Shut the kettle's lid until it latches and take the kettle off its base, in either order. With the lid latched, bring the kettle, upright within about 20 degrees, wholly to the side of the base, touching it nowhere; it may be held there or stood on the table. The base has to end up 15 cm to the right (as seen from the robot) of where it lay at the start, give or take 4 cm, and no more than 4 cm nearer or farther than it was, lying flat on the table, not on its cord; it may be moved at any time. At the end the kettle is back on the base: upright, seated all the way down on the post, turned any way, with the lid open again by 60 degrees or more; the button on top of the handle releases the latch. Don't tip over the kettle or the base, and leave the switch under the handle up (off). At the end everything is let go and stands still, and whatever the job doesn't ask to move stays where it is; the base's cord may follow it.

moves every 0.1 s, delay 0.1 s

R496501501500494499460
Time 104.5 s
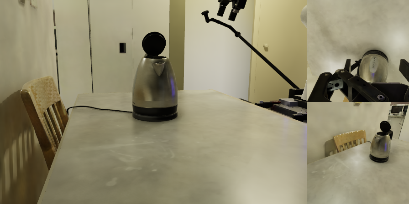C511 R562481508474595519522525406088e692393528

R492501501500489497460
R480502503500481495460
R468504504500476494471
R451505506500470493481
R439506507501467491491
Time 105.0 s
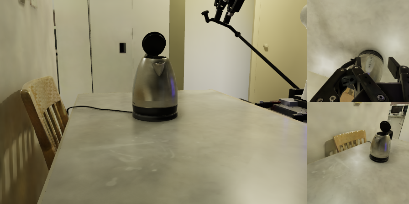C511 R558482509474595515540525411049e687392529

R430508508501463490500
R425509507501461489500
R422510506500459489500
R420510506501458489500
R420509507501458489500
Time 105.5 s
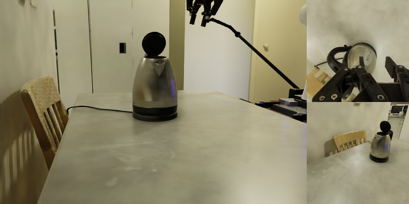C511 R537484513480598506578519440045e664390528

R422508507502458488500
R423507507501460489500
R424507507501461489500
R431506506501464490500
R437505507501467490500
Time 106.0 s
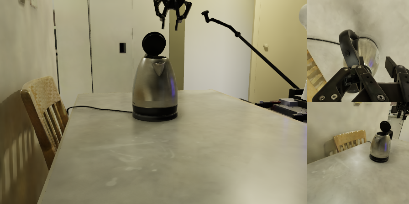C511 R513488517491600501599509487045e637395523

R451503505500472492500
R462501502499475493500
R475498499498483495500
R484496498498490497500
R490495497498495498500
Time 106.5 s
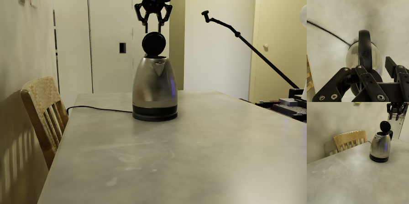C511 R499491519499600502598501518045e619404520

R494494497498498499500
R496494497497499499500
R497495498497499499500
R497497499
R498499500
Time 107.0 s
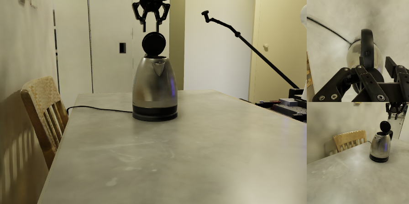C511 R498489518500600501598500521045e617405520

hold
hold
hold
hold
hold
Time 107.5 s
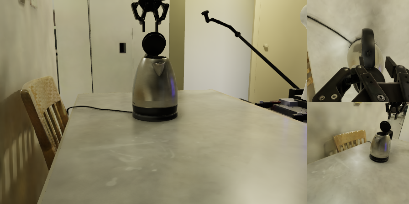C511 R497490518500600500598500521045e616406521

hold
hold
R502502493500500500460
R503505486500500500460
R505510472501500500460
R507515462501501500469
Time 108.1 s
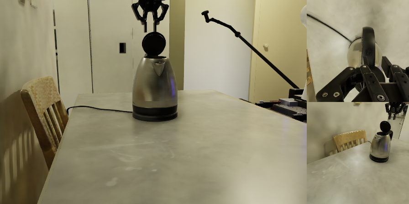C511 R497490516500600499598500522026e616406520

R508519457501502500479
R508521458501502501490
R507522463502502502500
R507523467502502502500
R506524473502502502500
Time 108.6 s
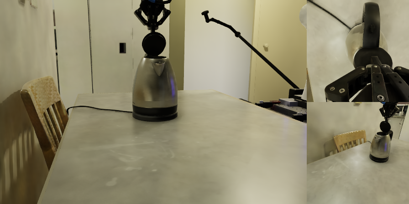C511 R500495500502600498597498523000e616407516

R506525477502502502500
R504526483503502503500
R504527487503502503500
R503524492503502503500
R502522497503502502500
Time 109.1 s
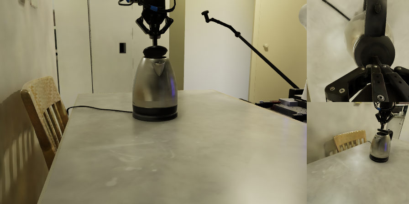C511 R502503492502600498597498522000e615408514

R501518500503502502500
R500516502503502503500
R500515502503501503500
R501514502502501503500
R501512502502501502500
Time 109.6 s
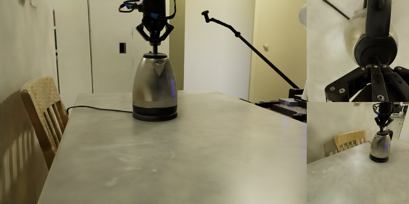C511 R502508491502600498598498522000e614409513

R501510502502501502500
R501503503503501502500
R501495504503501502500
R499487514503501502540
R497479524503501502540
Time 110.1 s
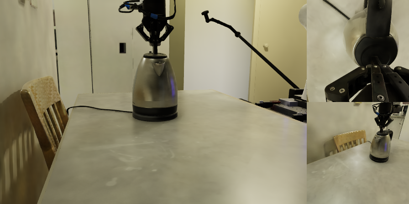C511 R502508491502600498598498522001e614409514

R495482541503501502540
R494488555503500501540
R495494553503500501540
R497499544503499500534
R500499526503499500524
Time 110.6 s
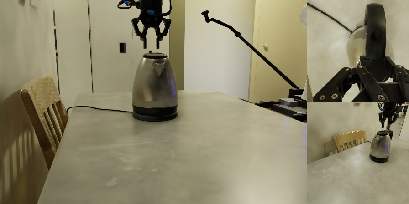C511 R498504505500600498598500520047e614408517

R501499511503499500514
R502499503
R502499502
R502499502
R502499502
R502499503
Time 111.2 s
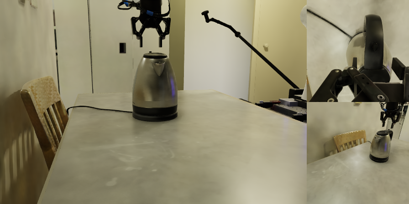C511 R498504509500600498598500520066e614408519

R502499503
R502499503
R501499503
R501499502
hold
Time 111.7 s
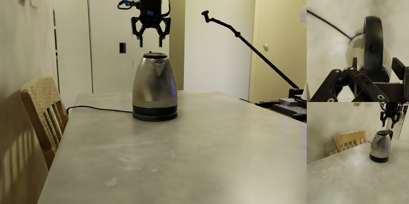C511 R498504509500600500598500521066e614408518

hold
hold
hold
hold
hold
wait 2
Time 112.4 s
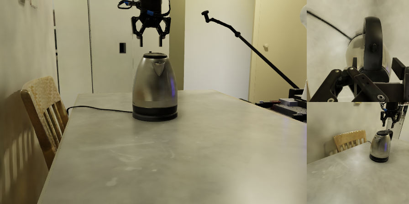C511 R498504510500600501598500520066e614408518

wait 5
R501510499
R501518498
R500528497
R497534496
R494535496
R493535496
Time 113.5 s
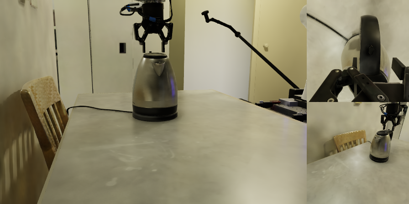C511 R501510509502600501598498520066e614408518

R492525496
R491516497
R491508497499500502460
R490504497499500503460
R491504497499500502460
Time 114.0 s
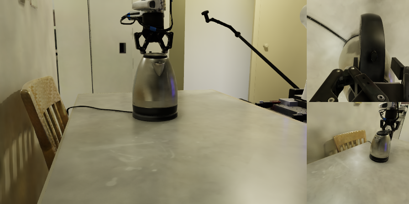C511 R500517509502600501598498520058e612410518

R495505497499500501460
R498506498499500500460
R499507497499500499460
R499507497499500499460
R499507497499500499460
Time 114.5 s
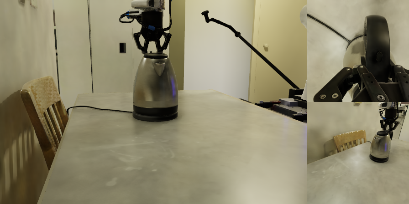C511 R499516509500600501598500520040e612410518

R499507497
R499507497
R499507497
R499507497
R498502498
R498497498
R496483499
R495470499
R496459501
R496450503
R506453508
R517459513
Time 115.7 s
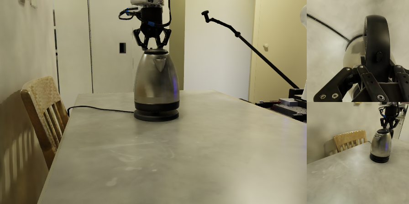C511 R499512509502600501598498520040e613409518

R535469520
R552477526
R564481530
R570483532499498504490
R572483533498497505490
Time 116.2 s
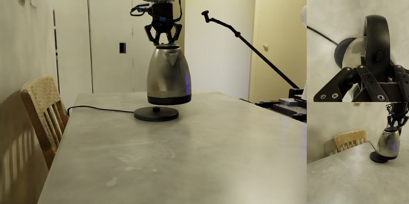C511 R512508517505600502598495518040e623402521

R574483533498497505490
R569483531498498505490
R563483529499498505490
R548488522499498506490
R534492516499498506490
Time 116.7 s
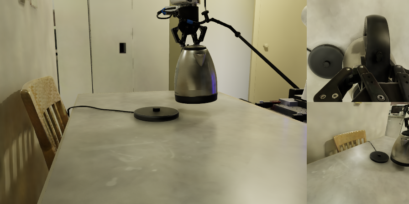C511 R537510528506600501598494519040e641393526

R518499510499498506490
R507503506499498506490
R498503505499498505490
R494500505499498505490
R491499505499498505490
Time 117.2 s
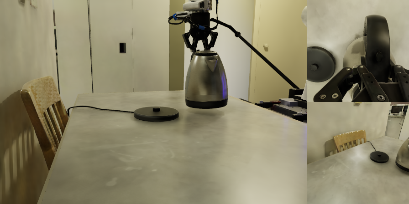C511 R546515530504600501598495519040e648391527

R489499505499498505490
R489498505499498505490
R490496505499498504490
R490495505499498504490
R490494504499499504490
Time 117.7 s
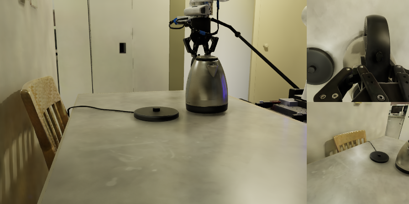C511 R547519530504600501598496520040e646391527

R489494504498499504490
R490495504498499504490
R490498504498499504490
R491500504498499504490
R492502504498499504490
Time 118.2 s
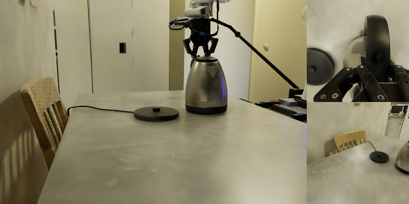C511 R546520530503600501598497520040e646392527

R493503503498499503490
R493503503498499503490
R494502503
R494502503498499502538
R494502502498500502538
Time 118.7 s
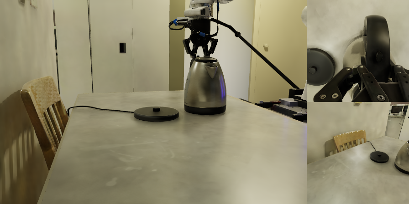C511 R546520530502600501598498520040e646392527

R494502502498500502538
R494501502498500502531
R496500502499500501521
R498499501499500501511
R499498500
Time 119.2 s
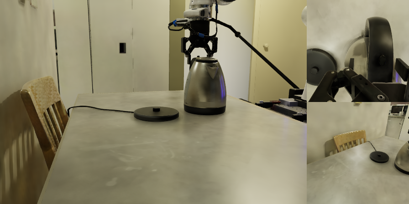C511 R545522531500600500598500520077e645392527

R499498499
hold
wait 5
R500490500
R500482500
R501462499
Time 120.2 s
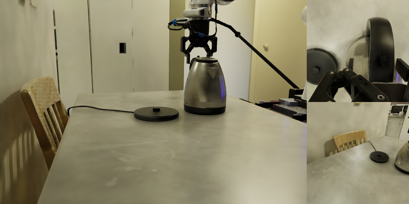C511 R544521531499600500598501520078e646392527

R503445499
R498445489501500498510
R492453479501500498510
R480474457502500498509
R469493439502501497500
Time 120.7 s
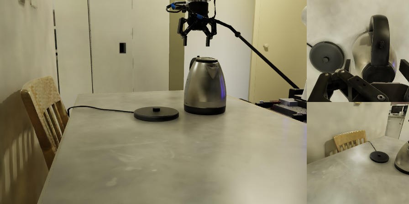C511 R541504528498600498598503522088e651390527

R460505425502501497500
R453512419502502496500
R448514418502503496500
R445514419502503496500
R444520421502503496500
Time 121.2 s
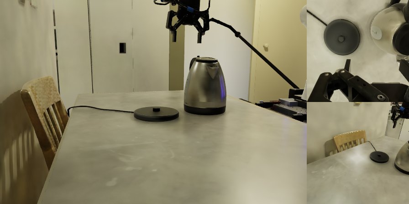C511 R528502499497600498597504523088e640394521

R444527423502503496500
R450546433502503496500
R454563441503503497500
R466582461503504497500
R473594475504503498500
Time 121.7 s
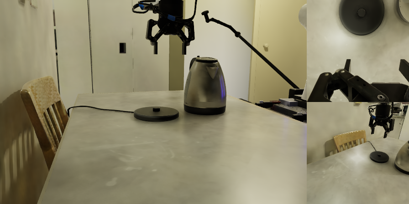C511 R512514472499600497598501522088e619406512

R480600489504503500500
R486600496503503500500
R489587498503502501500
R491573498503502501500
R492552498503502501500
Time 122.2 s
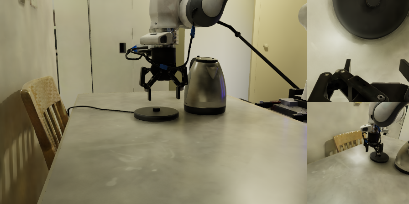C511 R509549468501600498598499520088e604421506

R492536498502501501500
R493527498
R494523498
R495518499
R496513499
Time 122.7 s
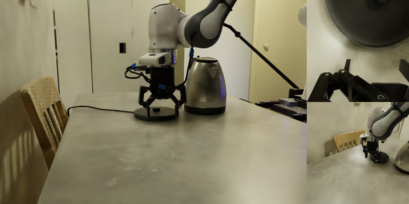C511 R508561468501600498598499519088e599429504

R496509499
R496506499
R497505499
R497506499
R498506499
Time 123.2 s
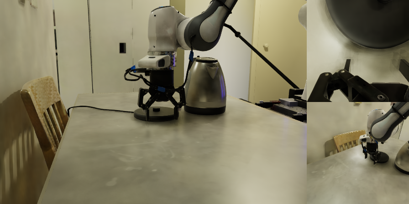C511 R507563468501600499598499520088e598430504

R498505499
R499503500
hold
hold
hold
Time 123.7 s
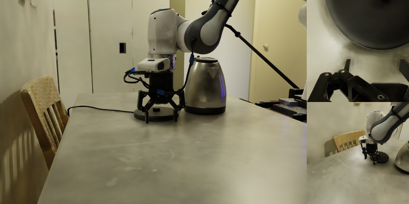C511 R507564468501600500598500519088e598432504

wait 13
R503498506
R505497513500499500500
R506497523500498500500
R506496532501496500500
R504496532500496500500
R503496528500496500500
R500497530
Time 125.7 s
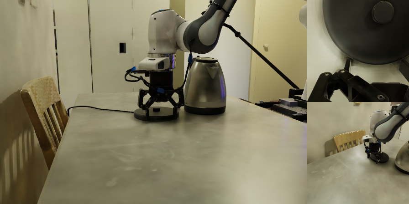C511 R507564476500600500598500520088e598430507

R498497534
R495498544
R493498553
R491498558
R490499558
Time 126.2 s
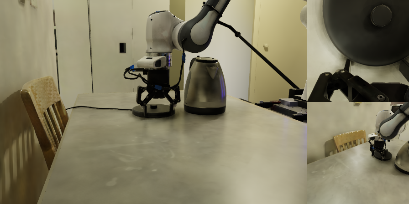C511 R504564490500600500598500520088e597429513

R490499556
R490499553
R491499542
R492499531
R495495510
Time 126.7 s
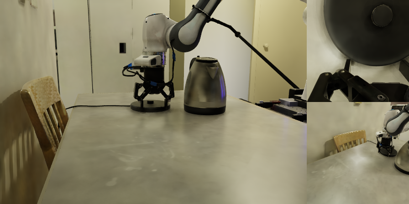C511 R501564511500600500598500520088e596429522

R498491494
R499479488
R500467489
R502464495501499499478
R504465499501499498478
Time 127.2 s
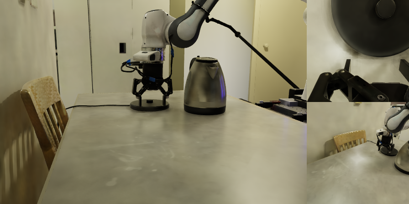C511 R499559510499600499598502522087e597427523

R507455501501500498480
R508444501501500497491
R509426501
R510411501
R514403503
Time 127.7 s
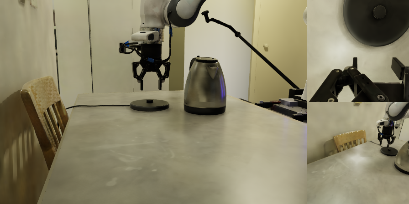C511 R498540510499600500598501522066e604418523

R518401505
R535413512
R550426518
R571452526
R587472531497500498500
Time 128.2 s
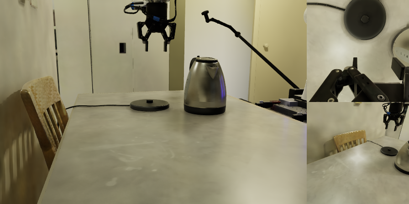C511 R504506514498600503598501521066e620404525

R599490534497499498500
R603499535497499499500
R592507530497499500500
R579512524496499501500
R554517514496499502500
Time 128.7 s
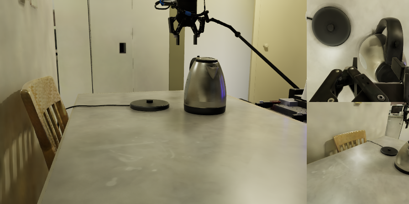C511 R535503528502600504598497521066e644392526

R533521506496499502500
R516516500496499502500
R506510497496500501500
R501503497496500501500
R499499497496500501500
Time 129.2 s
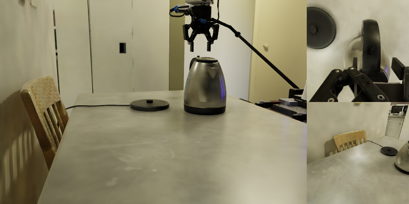C511 R546509532501600503598498521066e653390526

R498499497496500501500
R499499497496500501500
R499499498497499501500
hold
hold
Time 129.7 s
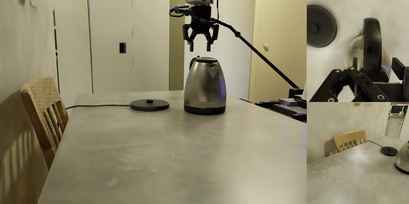C511 R546509531501600501598499521066e653390526

hold
R501509497
R501518496
R501528495
R500535494500499499500
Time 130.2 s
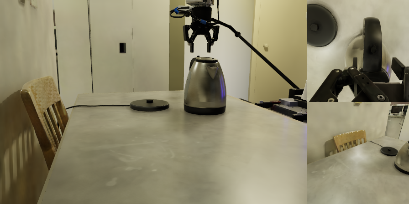C511 R546510531500600500598500521066e653390526

R499536495
R497535495
R496525496
R496516497
R496508497500499500460
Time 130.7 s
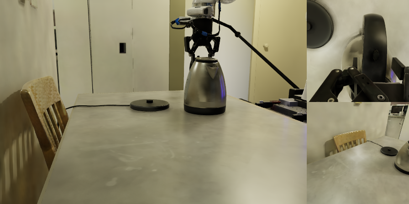C511 R547521530500600500598500522066e648391527

R496504498500499500460
R497503498500500500460
R497503497500500499460
R500504497500500498460
R500504497500500498461
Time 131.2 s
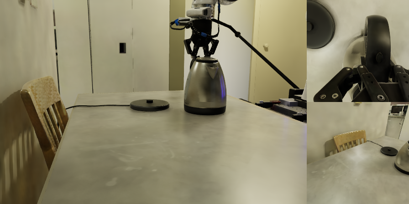C511 R546521530499600500597501522039e647391527

R500504497500500498460
R500504497500500498461
R500504497
R500504497
R500504497
R500504497
R500499497
R500493498
R500477498
R500461499
R494446501
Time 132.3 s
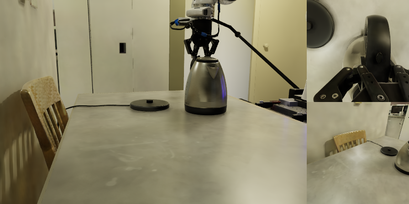C511 R547521530501600500597499523039e647391527

R488433504
R473436510500501503490
R461444515501501503490
R445460521
R432473526
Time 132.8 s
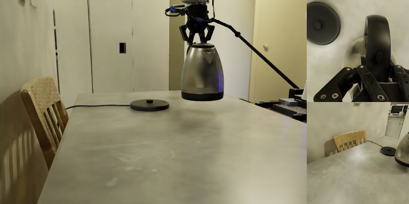C511 R541507530501600499597499523039e648391527

R421483530
R415488533
R413490534
R414490534
R421491532
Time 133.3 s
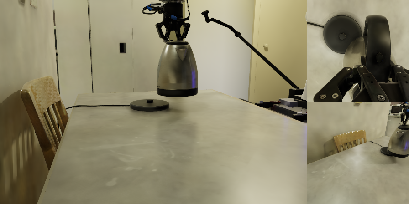C511 R517506537501600498598499522039e629398529

R427492530
R443490526
R456487522
R471483518
R482478515
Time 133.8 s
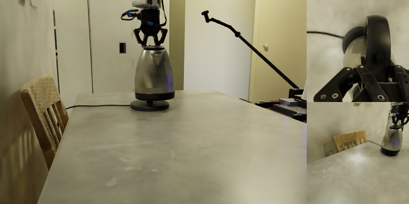C511 R497511542502600498598499522039e611410532

R489476514
R493474514
R495475513
R496478512
R498485508
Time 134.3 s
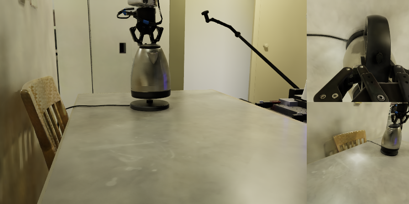C511 R493508544501600500597499522039e609413533

R501493503
R503498499
R503501497
R503501496
R503501497
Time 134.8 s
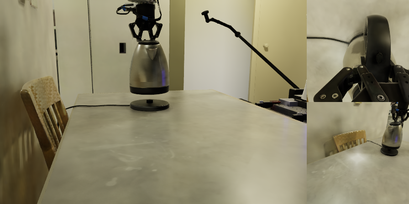C511 R492505546501600501597499522039e609412533

R503501498
R503501500
R502501500
R501500501
hold
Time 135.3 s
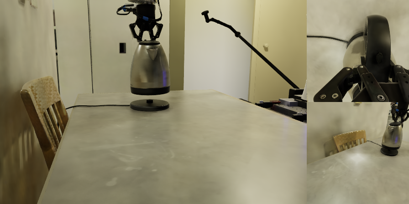C511 R493505545501600500597499523039e609412533

hold
hold
hold
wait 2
R498504500
R498508500
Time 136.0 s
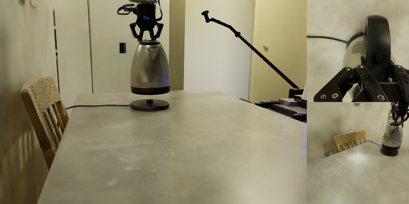C511 R493505546501600500597499523039e610412533

R498513500
R497517501
R496518501
R495518501
R494516501
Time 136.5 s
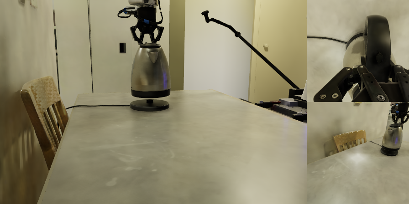C511 R494508546501600500597499522039e609412533

R494514501
R494513501
R495512501
R495512501
R495512501
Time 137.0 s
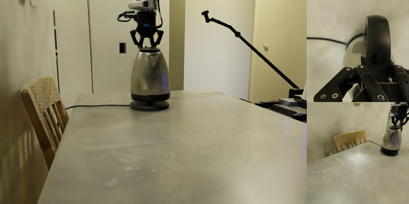C511 R493512546501600500597499522039e608413533

R495511501
R495511501
R495510500
R495509500
R496508500
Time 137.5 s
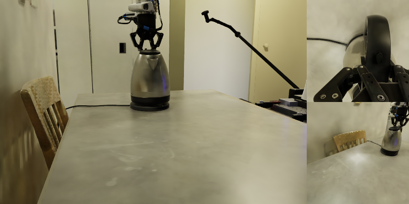C511 R493514546500600500597499522039e608414533

R496508501
R496508501
R496507501
R497507501
R497507501
R497507501
R497506501
R497504500
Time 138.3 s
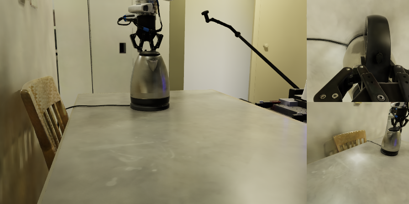C511 R493516546500600500597500522039e607414534

R497502500
R497502500
R497502500
R498502500500500500517
R499502500500500500517
R499502500500500500517
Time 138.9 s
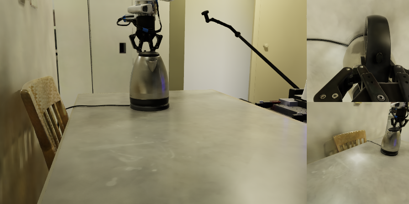C511 R492516546500600500597500522042e607415534

R500502500500500500511
R502504500
R503505500
R503504500
R503503500
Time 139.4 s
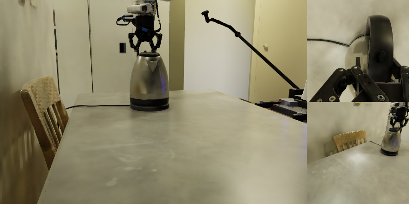C511 R491516546500600500597500523056e607415534

R502501500
R502500500
R502499500
R502499500
R502490501
R503481502
R503467506
R504454508
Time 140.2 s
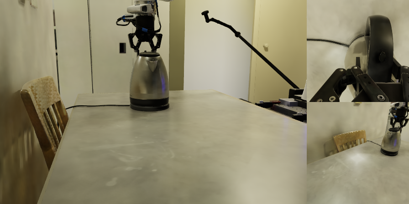C511 R491515546500600500597500522056e607415534

R503455513499501499460
R501462517499500499460
R501481514499500499460
R500498510499499499460
R500508504499499499467
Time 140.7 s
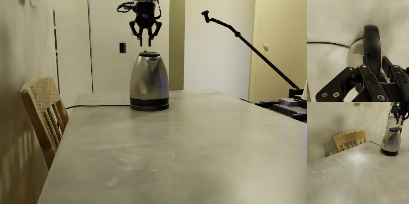C511 R492502552499600501598501520027e609412535

R500513500499499499478
R499514498499498499488
R498514498
R498513499
R497512499
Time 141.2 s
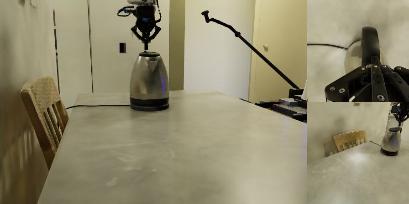C511 R492506553501600500598499520000e608413536

R497509499
R497507499
R497507499
R497507499
R497501500
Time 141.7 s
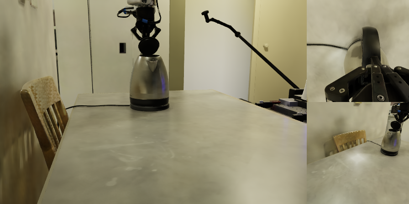C511 R492507553501600500598499520000e608414536

R497494501
R501478504
R505462507
R518450510500499500540
R530442511499499500540
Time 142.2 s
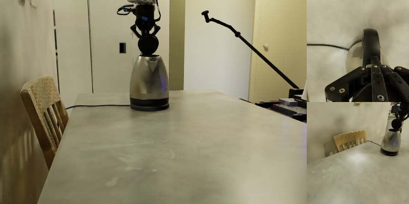C511 R492503554500600501598500521001e609413536

R532450509499499499540
R532462506499499499540
R525479501499499499540
R518491497499499499540
R513497495499499498540
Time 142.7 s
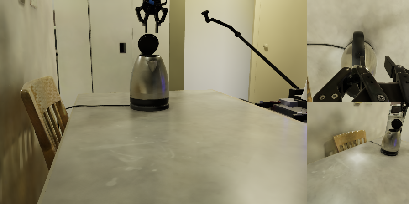C511 R498488558499600501598501521047e616406536

R510498496499499499536
R508497496499499499526
R507496497499499499517
R506495497499500499507
R505496497
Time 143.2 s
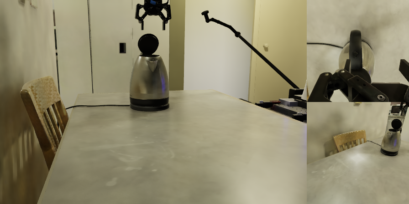C511 R500488558500600501598500521088e618405536

R504497497
R502499498
R500501498
R499501498
R499501498
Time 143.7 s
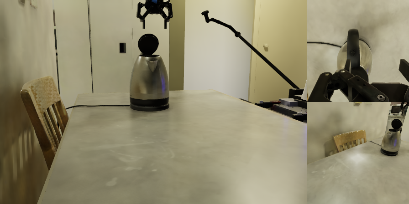C511 R501487558501600501598499521088e619405536

R498501499
hold
hold
hold
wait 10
R498499501
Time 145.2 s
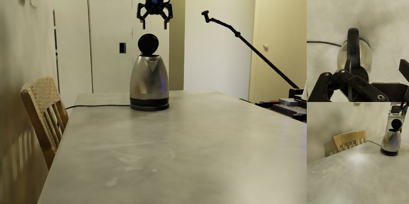C511 R501488557501600500598499521088e618405536

hold
hold
hold
hold
hold
hold
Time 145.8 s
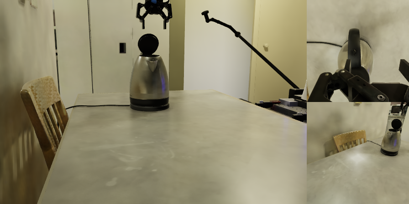C511 R501488557501600500598499521088e618405536

hold
hold
hold
hold
hold
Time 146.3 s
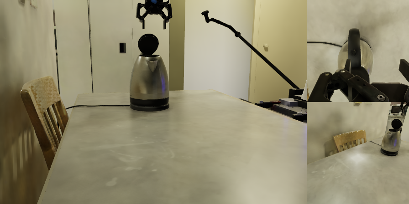C511 R501488557501600500598499521088e618405536

done
